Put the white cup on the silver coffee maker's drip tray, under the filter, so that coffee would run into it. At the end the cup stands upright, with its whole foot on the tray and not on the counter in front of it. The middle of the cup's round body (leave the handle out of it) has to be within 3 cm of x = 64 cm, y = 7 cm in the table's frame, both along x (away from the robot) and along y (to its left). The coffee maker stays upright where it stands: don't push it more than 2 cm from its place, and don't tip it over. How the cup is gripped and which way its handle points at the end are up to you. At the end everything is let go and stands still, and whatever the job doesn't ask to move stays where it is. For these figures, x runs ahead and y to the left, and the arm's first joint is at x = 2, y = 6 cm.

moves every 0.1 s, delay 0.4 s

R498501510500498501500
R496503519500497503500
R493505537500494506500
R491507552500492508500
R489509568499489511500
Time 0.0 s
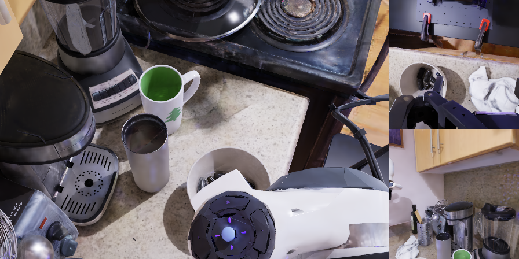C562 R530689296523596519475524406088e633603286

R489510578499487513500
R489511582499485514500
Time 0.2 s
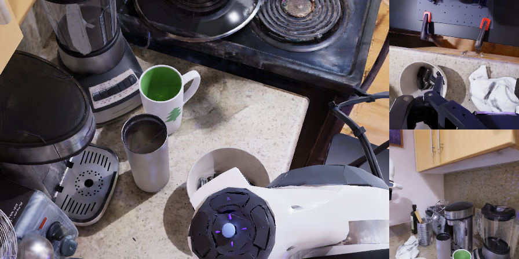C562 R529690298521596518476524406088e633603286

R490511583499485515500
R490512581498484515500
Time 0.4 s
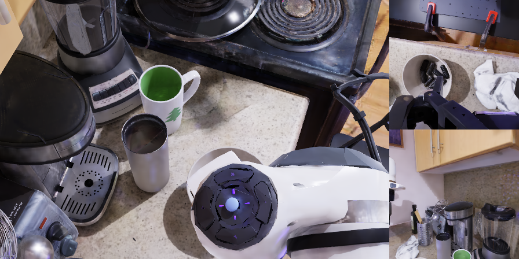C562 R527691305517597519479522405088e634603287

R490513580498483515500
R489515580497482515500
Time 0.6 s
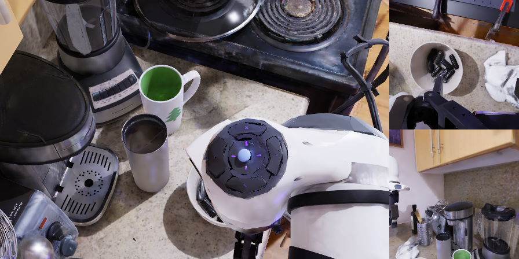C562 R524693316511598518483520403088e634604287

R487517580497482514500
R486519580496481514500
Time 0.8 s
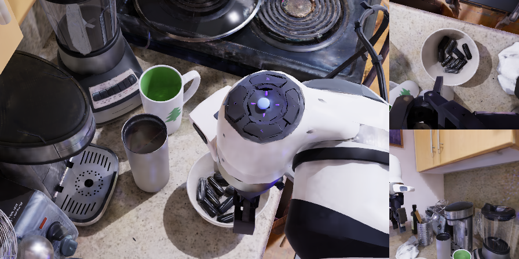C562 R522695328502599517488517402088e635604288

R485521582496481513500
R483522582494480513500
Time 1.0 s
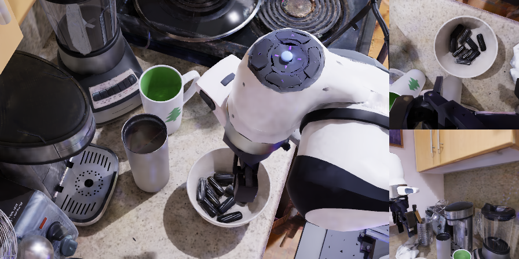C562 R520697340493599514495514401088e635604289

R479521581493479513500
R477522580493479513500
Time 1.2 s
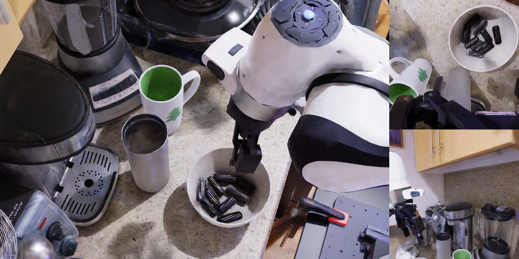C562 R519699351483598511503511401088e633603293

R477522580494479512500
R479521573495481510500
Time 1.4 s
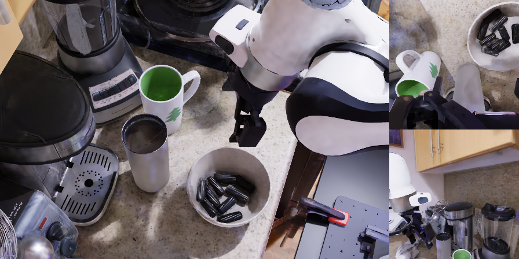C562 R518702362475597506511509401088e630601299

R483520563496483507500
R485509548500487504500
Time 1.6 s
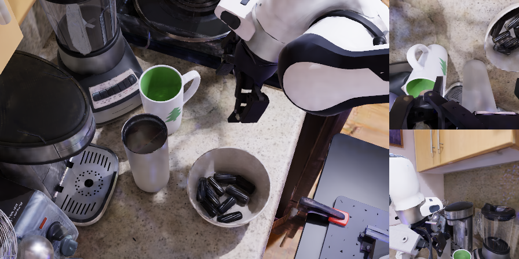C562 R516706372467594497521504402088e625599307

R489503539503489501500
R489497529505491499500
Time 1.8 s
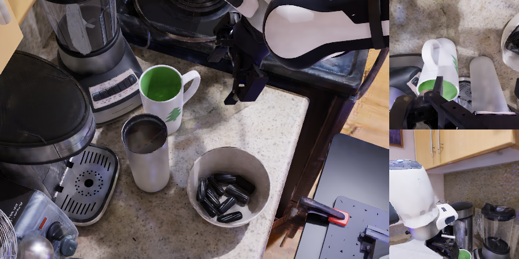C562 R513710382459591488530501405088e617598316

R492501528504491499500
R495503522504493498500
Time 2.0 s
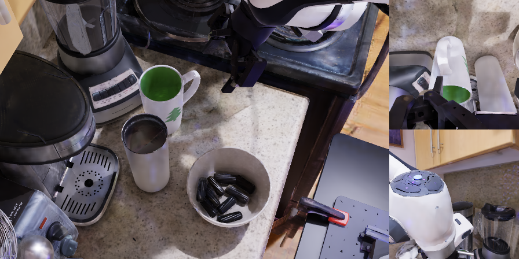C562 R512714389455587480536497407088e606598321

R499503516502495498500
R501502511501497499500
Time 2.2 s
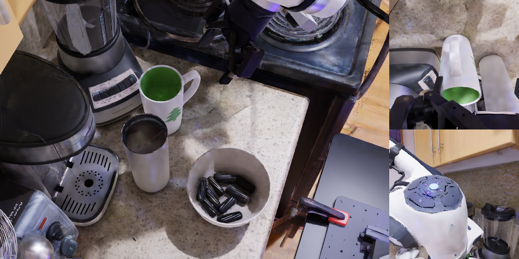C562 R510714394453585477540498408088e593597320

R499498507
R498495506
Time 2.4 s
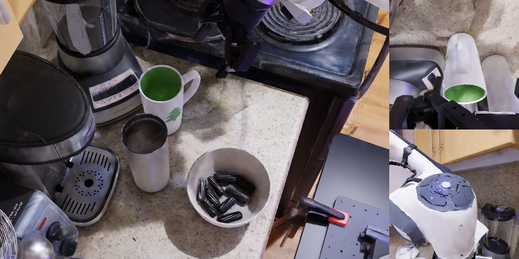C562 R508714396454586477543499410088e581598316

R497494505
R498495504
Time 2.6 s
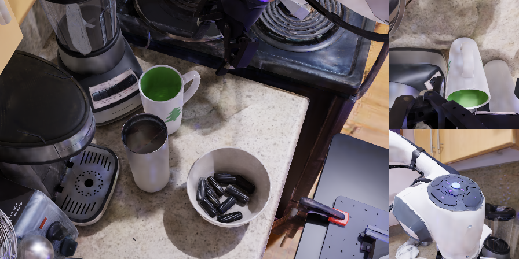C562 R509715398456587477545499411088e574599315

R498497502
hold
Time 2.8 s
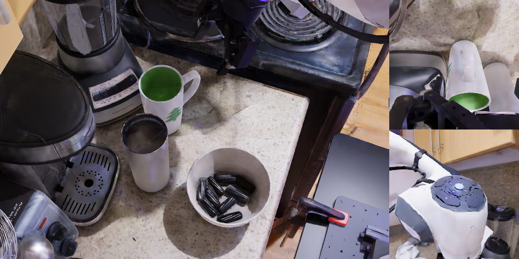C562 R509716399457587477546499411088e572600315

hold
hold
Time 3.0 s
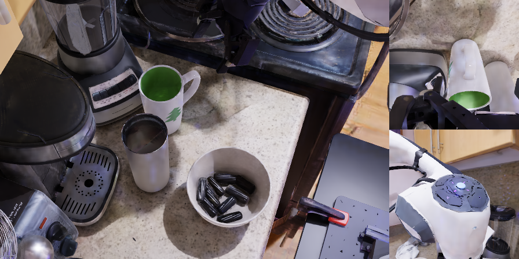C562 R509715399456587477546499411088e572600315

hold
hold
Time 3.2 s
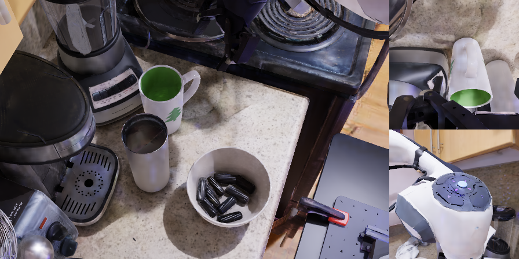C562 R509714400456586477546500411088e572600315

hold
hold
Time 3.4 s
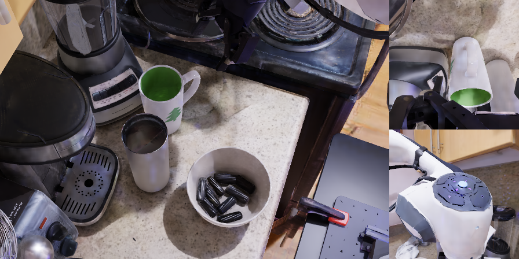C562 R508714400456586476547500412088e572600315

R496505498
R491510496500499500500
R486519493501498500494
R484526492501496499494
R484529492501496498487
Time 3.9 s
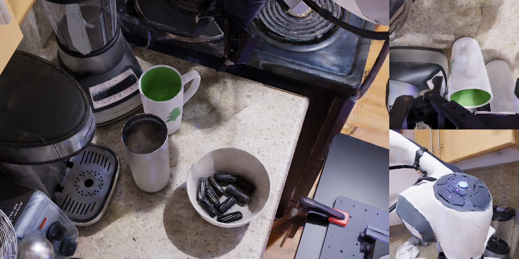C562 R508715400456586476547500412088e572600315

R486530494501496498492
R489527497501498498484
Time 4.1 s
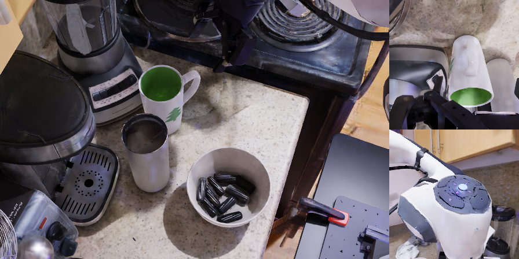C562 R507715399455586476547500412088e571600315

R490523499501499498491
R492519500501500499486
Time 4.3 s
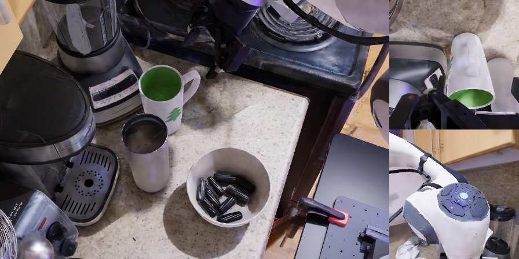C562 R504719397455586475549500413081e568602315

R493515501502500499494
R495512502502500500492
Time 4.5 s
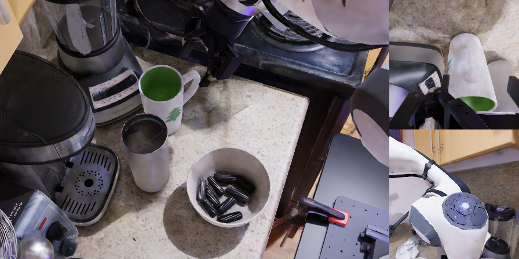C562 R501723395456586474550499414073e563604315

R496509503
R497506504
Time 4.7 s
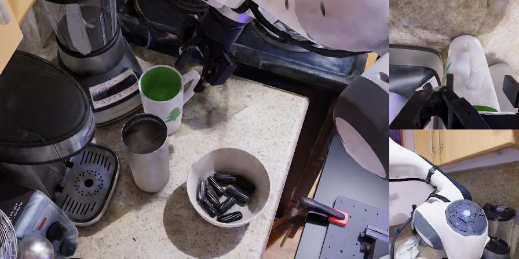C562 R500727394457586473551499414064e560605315

R498503504
R499501505502500500460
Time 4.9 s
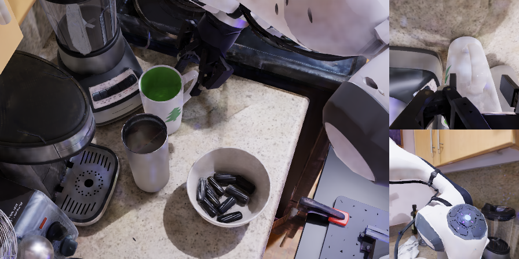C562 R499729393457586473551498414058e558606315

R499500505502500500460
R500500505502501500460
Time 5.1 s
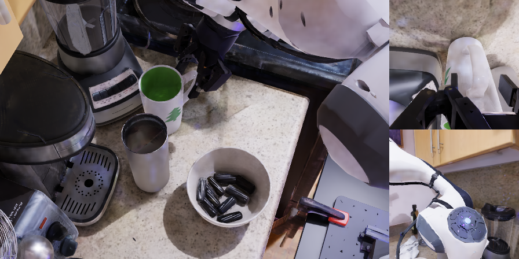C562 R498731393457586473551498414055e557607315

R500500504502501500460
R500500502502501500465
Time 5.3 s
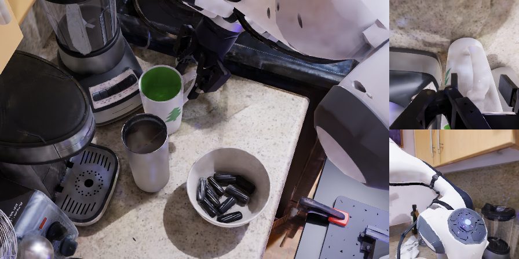C562 R498731393457586473551498414055e556607316

R500500500501500500475
R500500499501500500482
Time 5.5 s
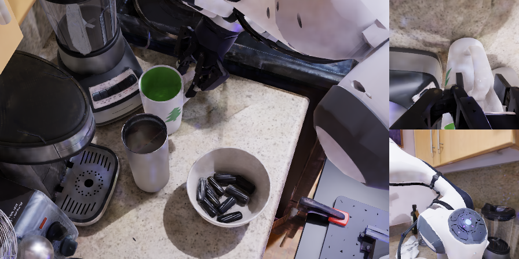C562 R498731393457586473551499414039e556607316

R500500499500500500482
R500500499500500500482
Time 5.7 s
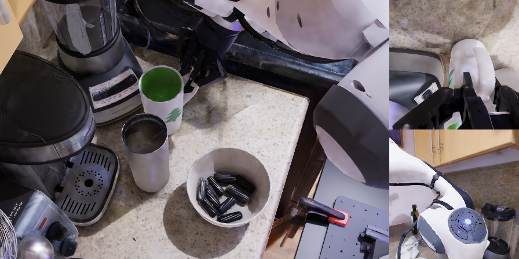C562 R498731394457586474551499414021e556607316

hold
hold
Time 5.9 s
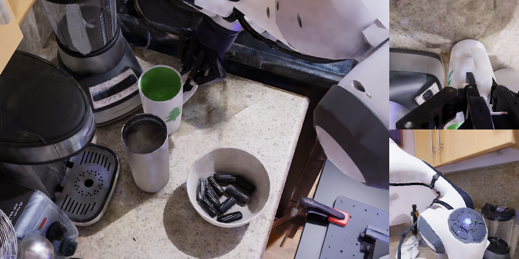C562 R498731394457587474551500414018e556607316

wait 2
R501492499
R501485499
R501476499
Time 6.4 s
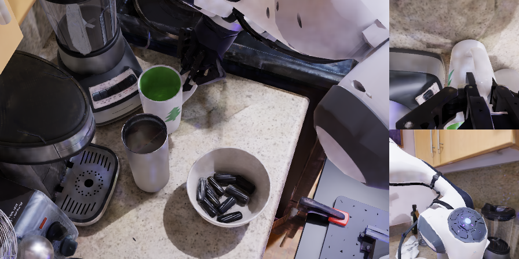C562 R498731394457587475551500414018e556607316

R501467498
R499464497
R497465496
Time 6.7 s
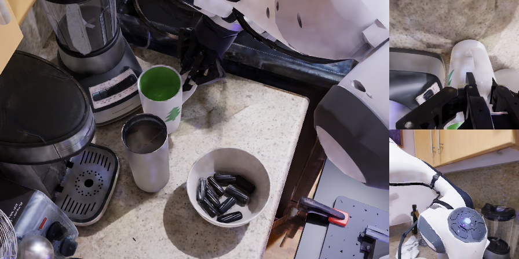C562 R498731394457587475551500414018e557607316

R498472496498502502490
R499479496498502501490
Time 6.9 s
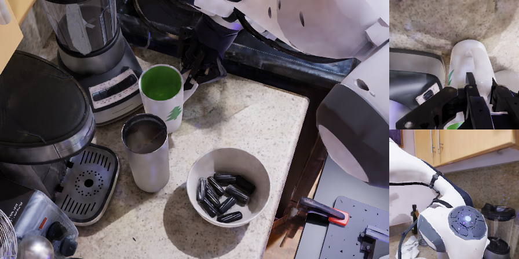C562 R498730395458587475552501414018e558607316

R500484496498502500490
R501487495497502500490
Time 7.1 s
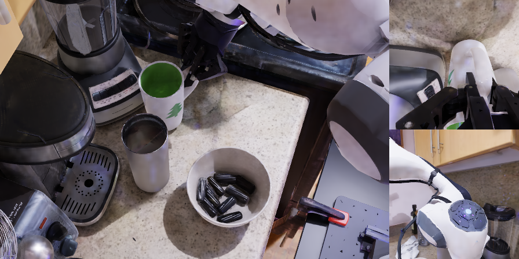C562 R498727395459588476552501415018e560605315

R501488495497502500490
R501488496497502500490
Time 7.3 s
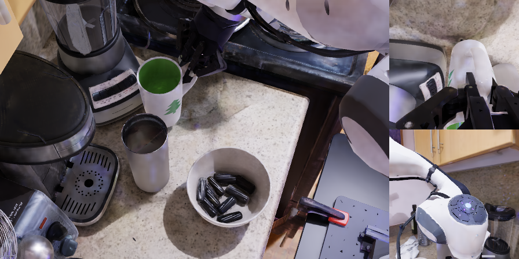C562 R498725395458587476552502415018e562604315

R500489496
R500491496
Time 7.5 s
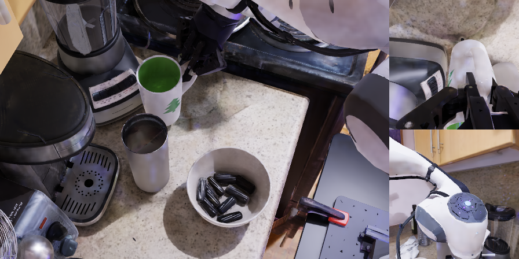C562 R498724395458587476552502415018e563604315

R500494496
R500497497
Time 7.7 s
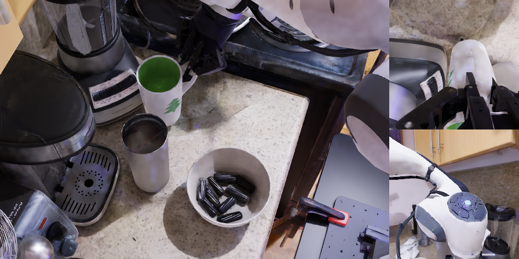C562 R498724395458588476551501414018e563604315

hold
hold
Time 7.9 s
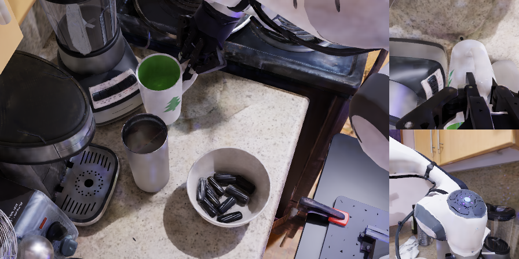C562 R498722395458587476551501414018e564603315

hold
hold
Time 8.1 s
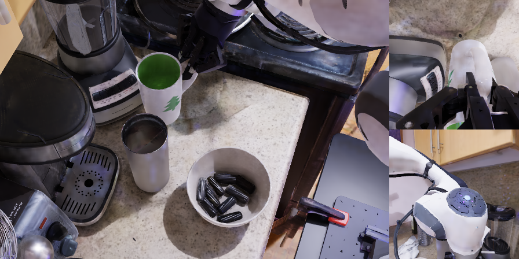C562 R498721394457587475550500414018e565603315

R500502501
R500502501
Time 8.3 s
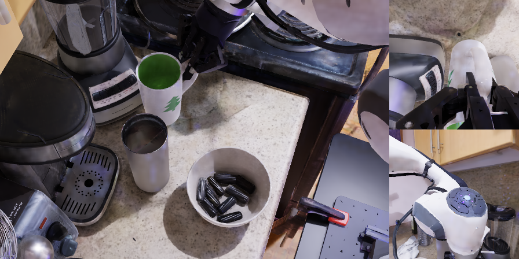C562 R498721394457586474550500414018e566602315

R500502502
R500502502
R500502502
R500502502
R503490501
R506478501501501500490
R510462500
R510447498500504502490
R511437494500505504490
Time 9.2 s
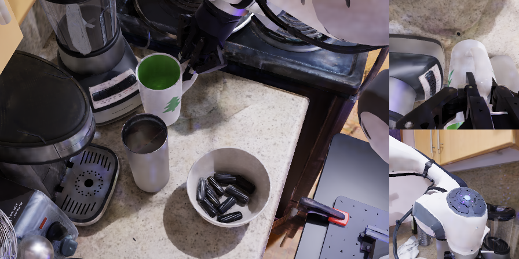C562 R498721394457587474551499414018e566602315

R511432488499506507490
R513427477497508510490
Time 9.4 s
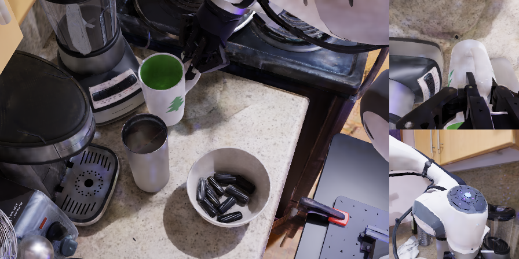C562 R500719394460588475551498414018e567602315

R514419470497509513490
R509434475499507513490
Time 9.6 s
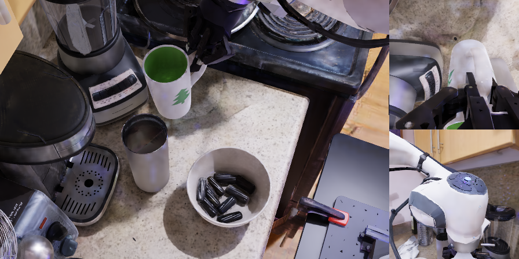C562 R503713395464590477550498413018e575599315

R512436468500508511490
R516441458500510507490
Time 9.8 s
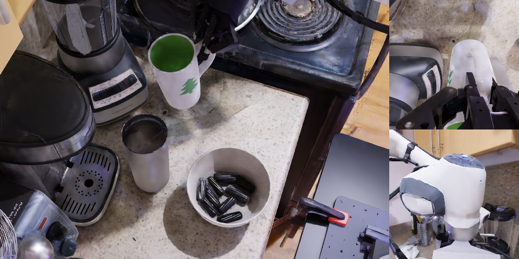C562 R506706395466592478547497412018e590597318

R514452450500511504490
R511460446500512503490
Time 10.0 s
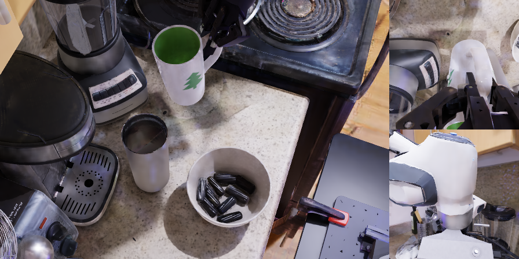C562 R509696392462590479543497410018e606597319

R509469446500512503490
R507481458500509502490
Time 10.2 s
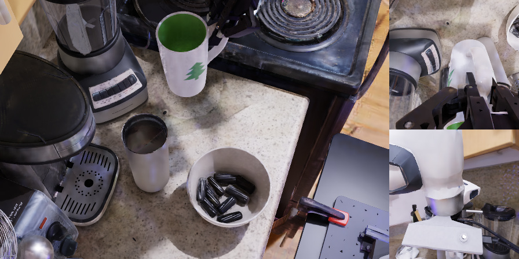C562 R511687390457588480539499408018e619599317

R503488458501509502490
R500492457501510502490
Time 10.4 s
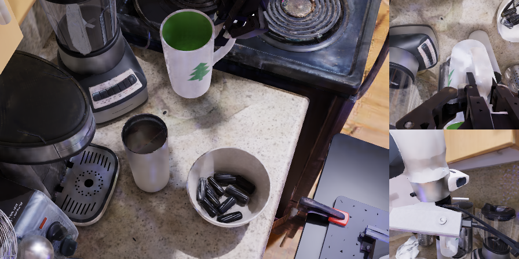C562 R513680383455588483534499406018e627601312

R497493453502512502490
R496494463502510502490
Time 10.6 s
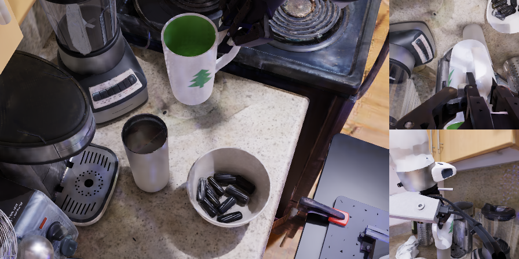C562 R514676376454587485529499404018e634603307

R494497463502511502490
R492499462502512503490
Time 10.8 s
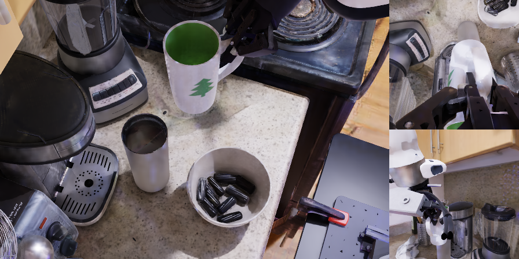C562 R515674370453587486525498403018e638605304

R490501458502513502490
R491501466502510502490
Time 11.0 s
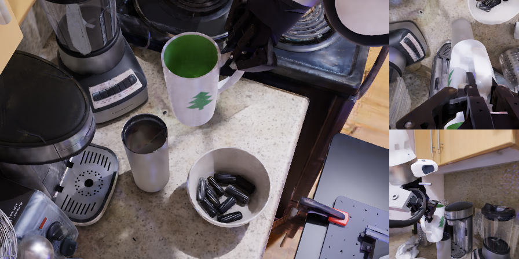C562 R514673363453588488520498402018e641607300

R489503465502511503490
R486505465502512503490
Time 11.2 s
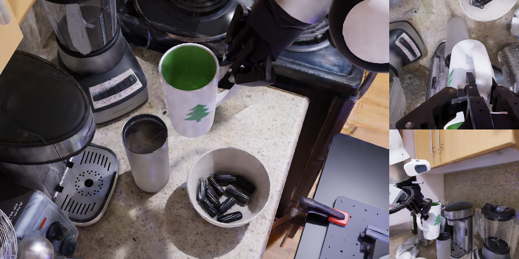C562 R513672358453588491515498401018e644608296

R483507461501514503490
R486506468501511503490
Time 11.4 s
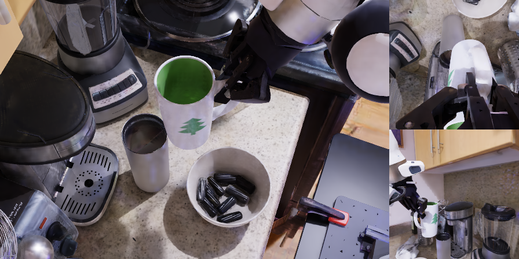C562 R512673351453588494510498401018e646610294

R485511470501511503490
R483515471501512503490
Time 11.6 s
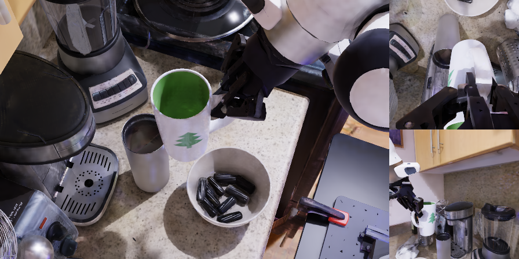C562 R511673346453588497505499400018e647611291

R480519469500514503490
R483516475500511503490
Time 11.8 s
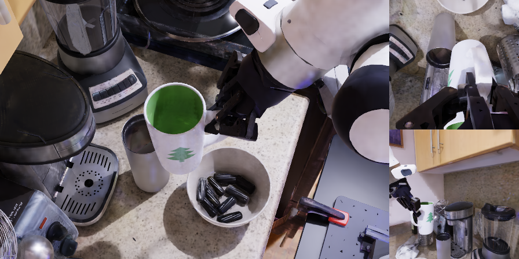C562 R509674340453588500499500400018e648612289

R483523480500511503490
R482529484500511503490
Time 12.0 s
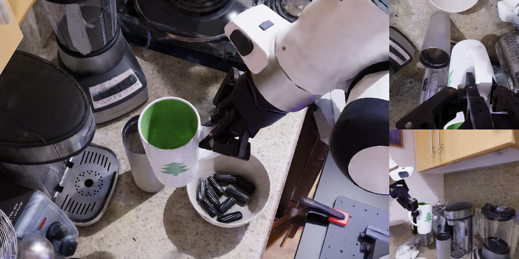C562 R507676335453588503495500400018e648612287

R480537483500511502490
R483532488500509501490
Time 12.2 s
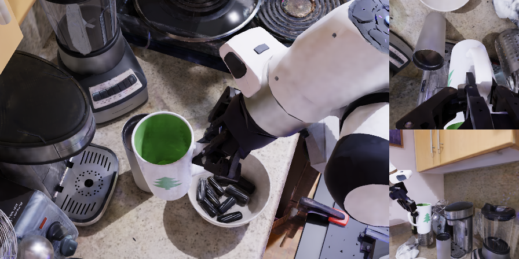C562 R504679330453588506489500401018e647612285

R483535491500508501490
R482537495500509501490
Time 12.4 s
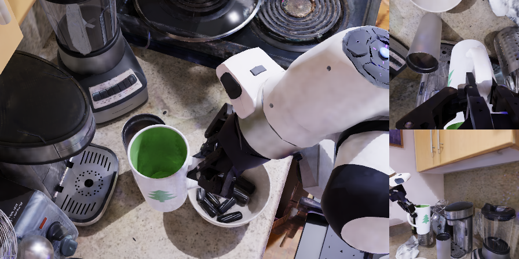C562 R503681326452587508484500401018e646612284

R480542496500510502490
R483536498500508501490
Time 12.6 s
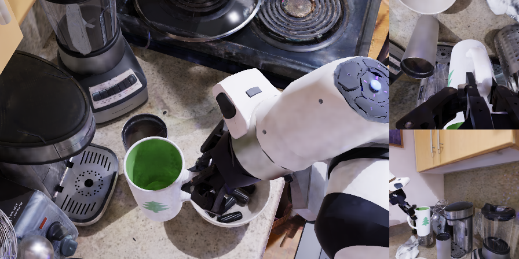C562 R501686323452587511479500402018e644611283

R481539500499508501490
R479540503499508501490
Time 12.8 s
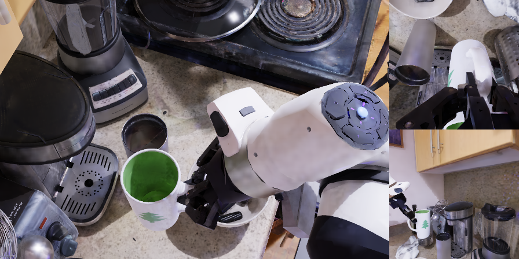C562 R499691321453587512476501403018e641608283

R476544504499509501490
R479537504499508501490
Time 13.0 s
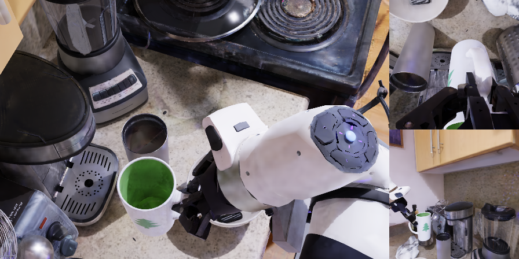C562 R498697320453587515471501404018e636606283

R474536507499509500490
R467533510499510501490
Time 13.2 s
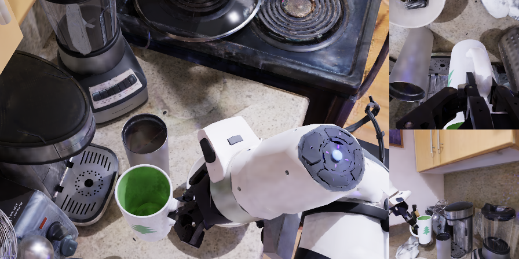C562 R496702319453587516468501405018e630603283

R465527510500509501490
R460523513499510501490
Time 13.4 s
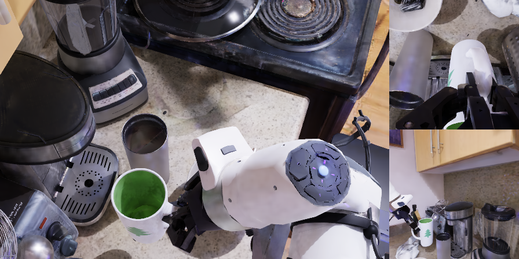C562 R494708319454587519464501407018e622600282

R457519516498511501490
R454512521498512502490
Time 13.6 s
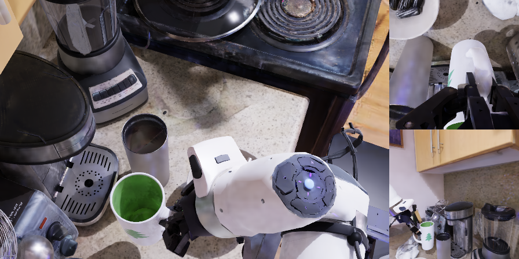C562 R492713320455587521460501408018e613598282

R452506524497513503490
R451500526497513503490
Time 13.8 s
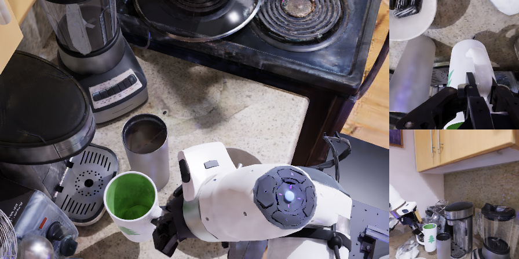C562 R488717322457587524455503411018e604597280

R451496527497513503490
R454494526498511503490
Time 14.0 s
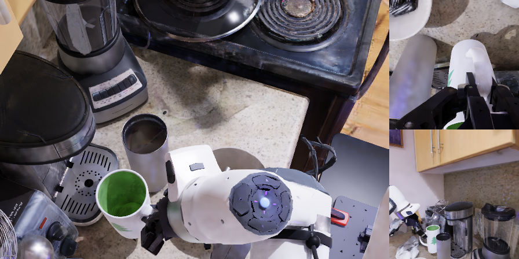C562 R484720324459587527450504414018e595597279

R459493524498510502490
R467493517498507502490
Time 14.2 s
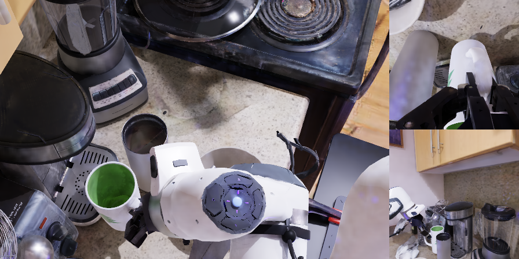C562 R478722328461587530444503417018e587598279

R472495514499505502490
R474496511499503502490
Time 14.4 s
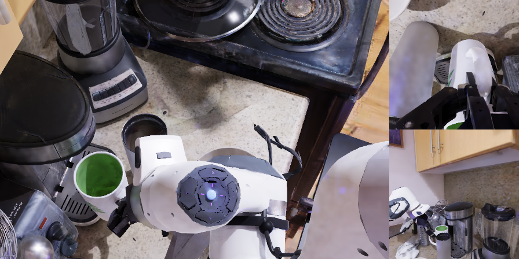C562 R473722332462587532439502421018e580599280

R477496509499503502490
R480498508500502503490
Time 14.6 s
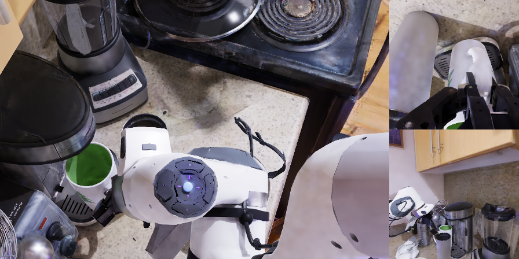C562 R468722336464587534435502424018e576600281

R482498507500501503490
R484499506500501503490
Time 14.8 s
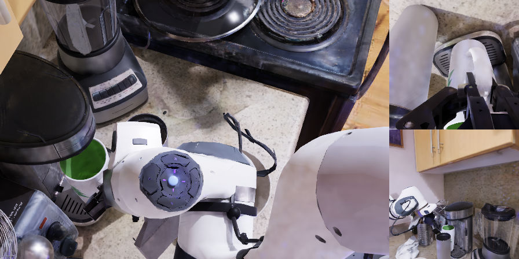C562 R466722338465587534433502426018e573600282

R484499505500501503490
R485498504501501504490
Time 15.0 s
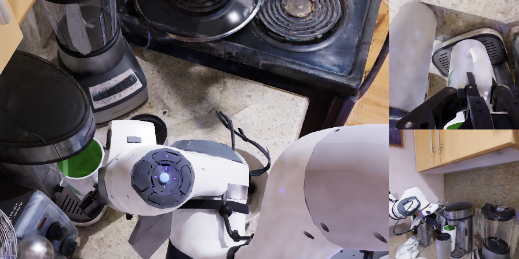C562 R464723339466588534432502427018e571601283

R486498502501500504490
R488500501501500504490
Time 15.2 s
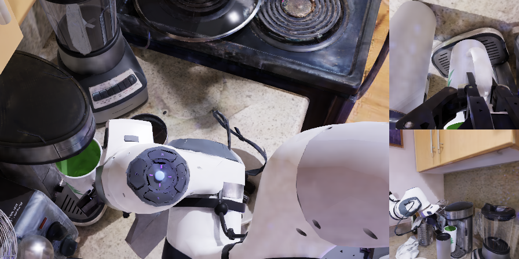C562 R463724340466588534432502427018e569601284

R489499501500501503490
R491499501500501503490
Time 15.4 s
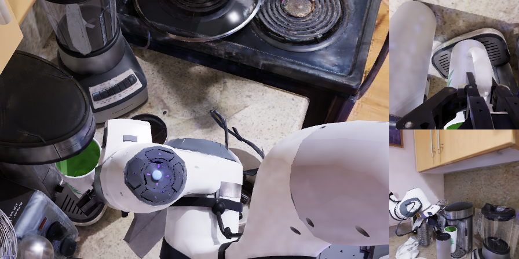C562 R463725340467588534432502427018e568602284

R492498501500501503519
R492498500500501503519
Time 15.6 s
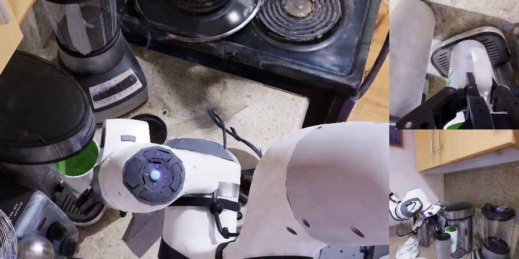C562 R462726341466588534432502427018e567602284

R493498500500501503519
R492498500500501503512
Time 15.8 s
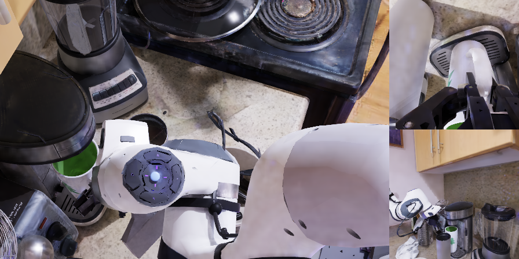C562 R461726341466587534432502427018e567602284

R493498501
R495498501
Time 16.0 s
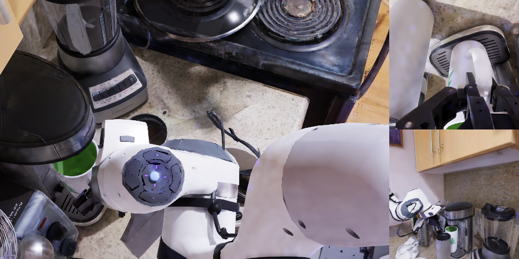C562 R461726341466587534432502427021e566602284

R497498501
R498498500
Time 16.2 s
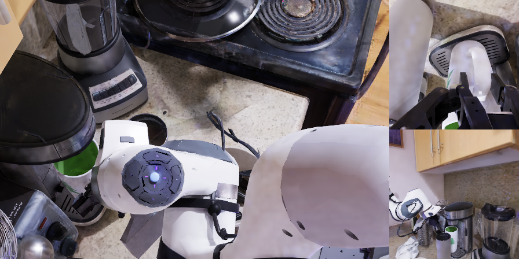C562 R461726341465587534432501427035e566602284

R498498500
R499498500
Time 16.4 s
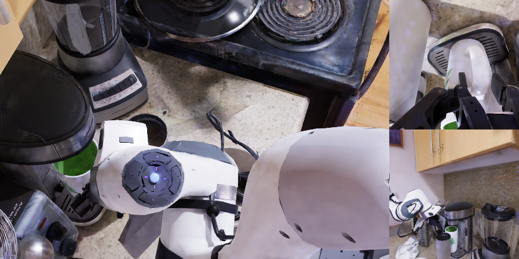C562 R460726341464587534431501427037e566603284

hold
hold
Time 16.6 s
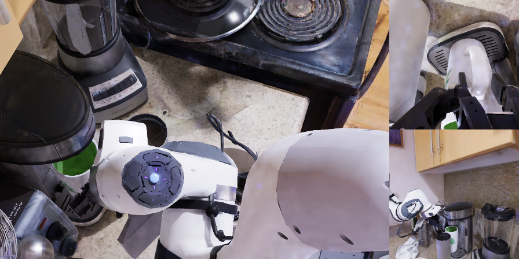C562 R460726341464587535431500428037e565603283

hold
hold
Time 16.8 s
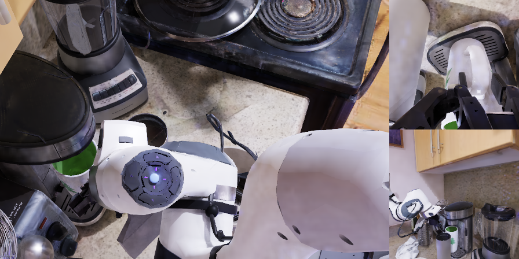C562 R460726341464587535431500428037e565603283

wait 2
R502494498
R505489496
R510477490500500499505
R517469483499499499505
R523466477498498498528
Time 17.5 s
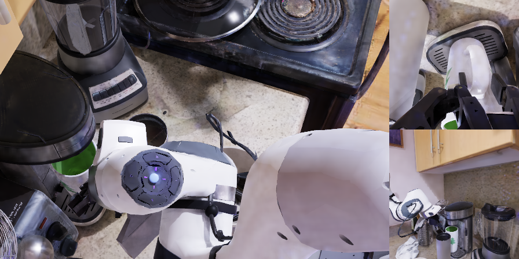C562 R459725341464586535431500428037e565603283

R528468473497497497524
R528480476496496496540
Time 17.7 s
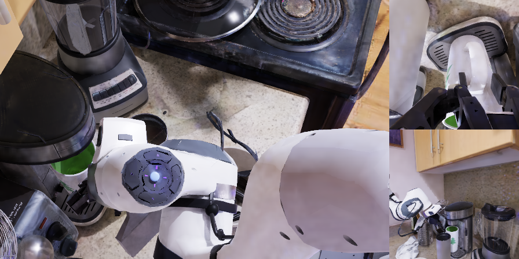C562 R459723341463586536431500428037e567602282

R527489480497496495535
R523501489498497494526
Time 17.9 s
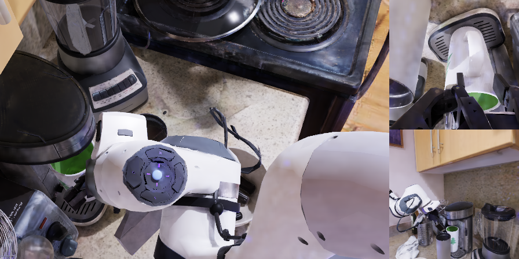C562 R459716341461584537431500428043e572601280

R521509495499498494517
R519513498500498494508
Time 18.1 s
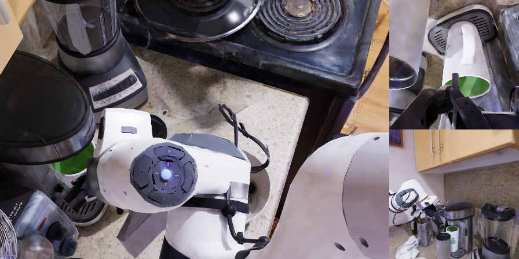C562 R461708337460584536431499427057e580599279

R518515499499498494500
R517515499499499494500
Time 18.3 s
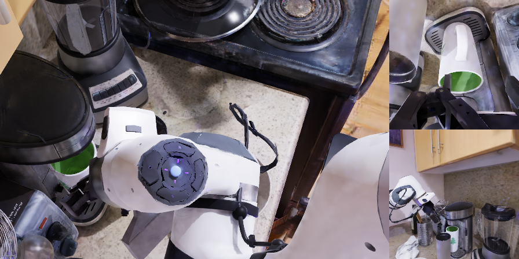C562 R462704334459584534432497426075e585598279

R516515499499499494500
R513513499500499495500
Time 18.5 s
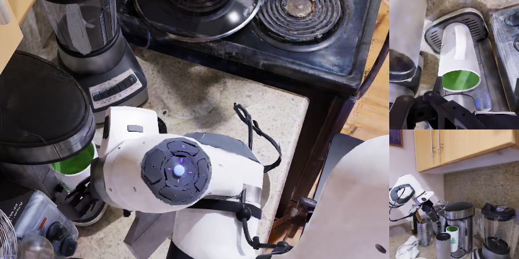C562 R463703334459584534433497426088e586598278

R509508499500499497500
R504504499
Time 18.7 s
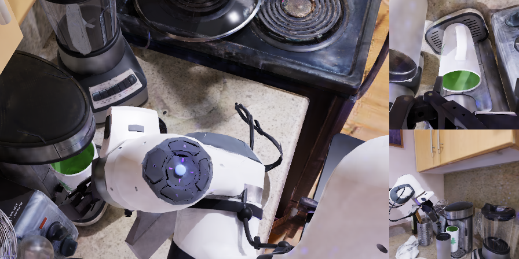C562 R463704334459585534433497426088e586598278

hold
hold
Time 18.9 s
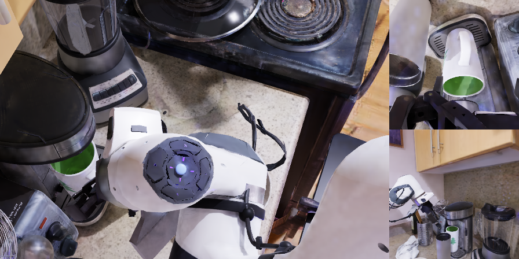C562 R465705334461586533433499426088e587598278

hold
hold
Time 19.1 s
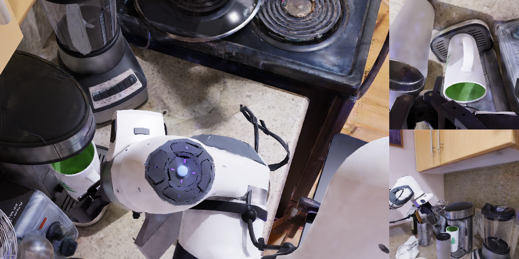C562 R467707334463587533434500425088e587598278

hold
hold
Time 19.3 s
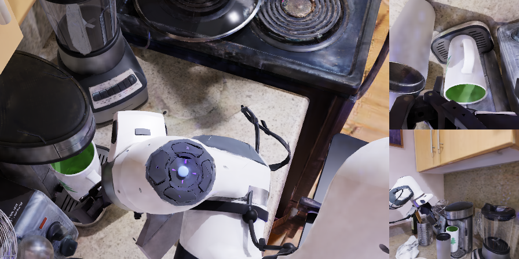C562 R467707333463587533434500425088e587598278

hold
hold
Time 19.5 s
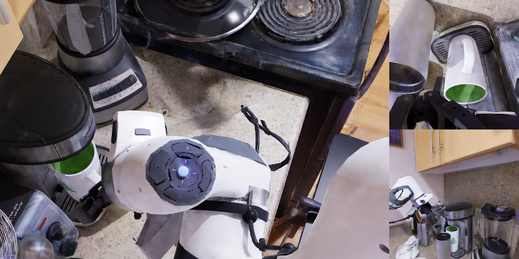C562 R467707333463587533434500425088e587598278

hold
hold
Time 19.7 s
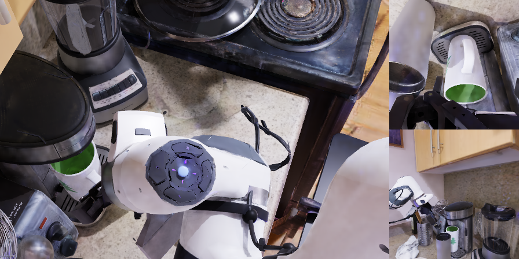C562 R467707333463587533434500425088e587598278

hold
hold
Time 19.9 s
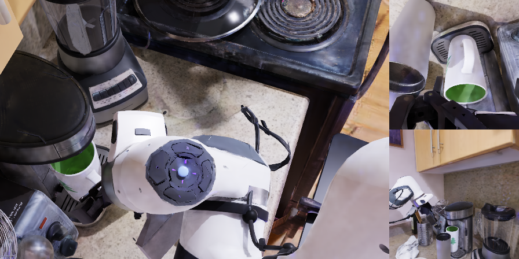C562 R467707333463587533434500425088e587598278

hold
hold
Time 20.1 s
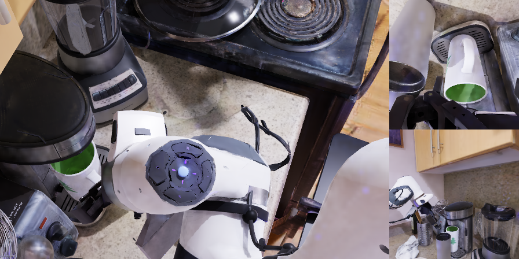C562 R467707333463587533434500425088e587598278

done
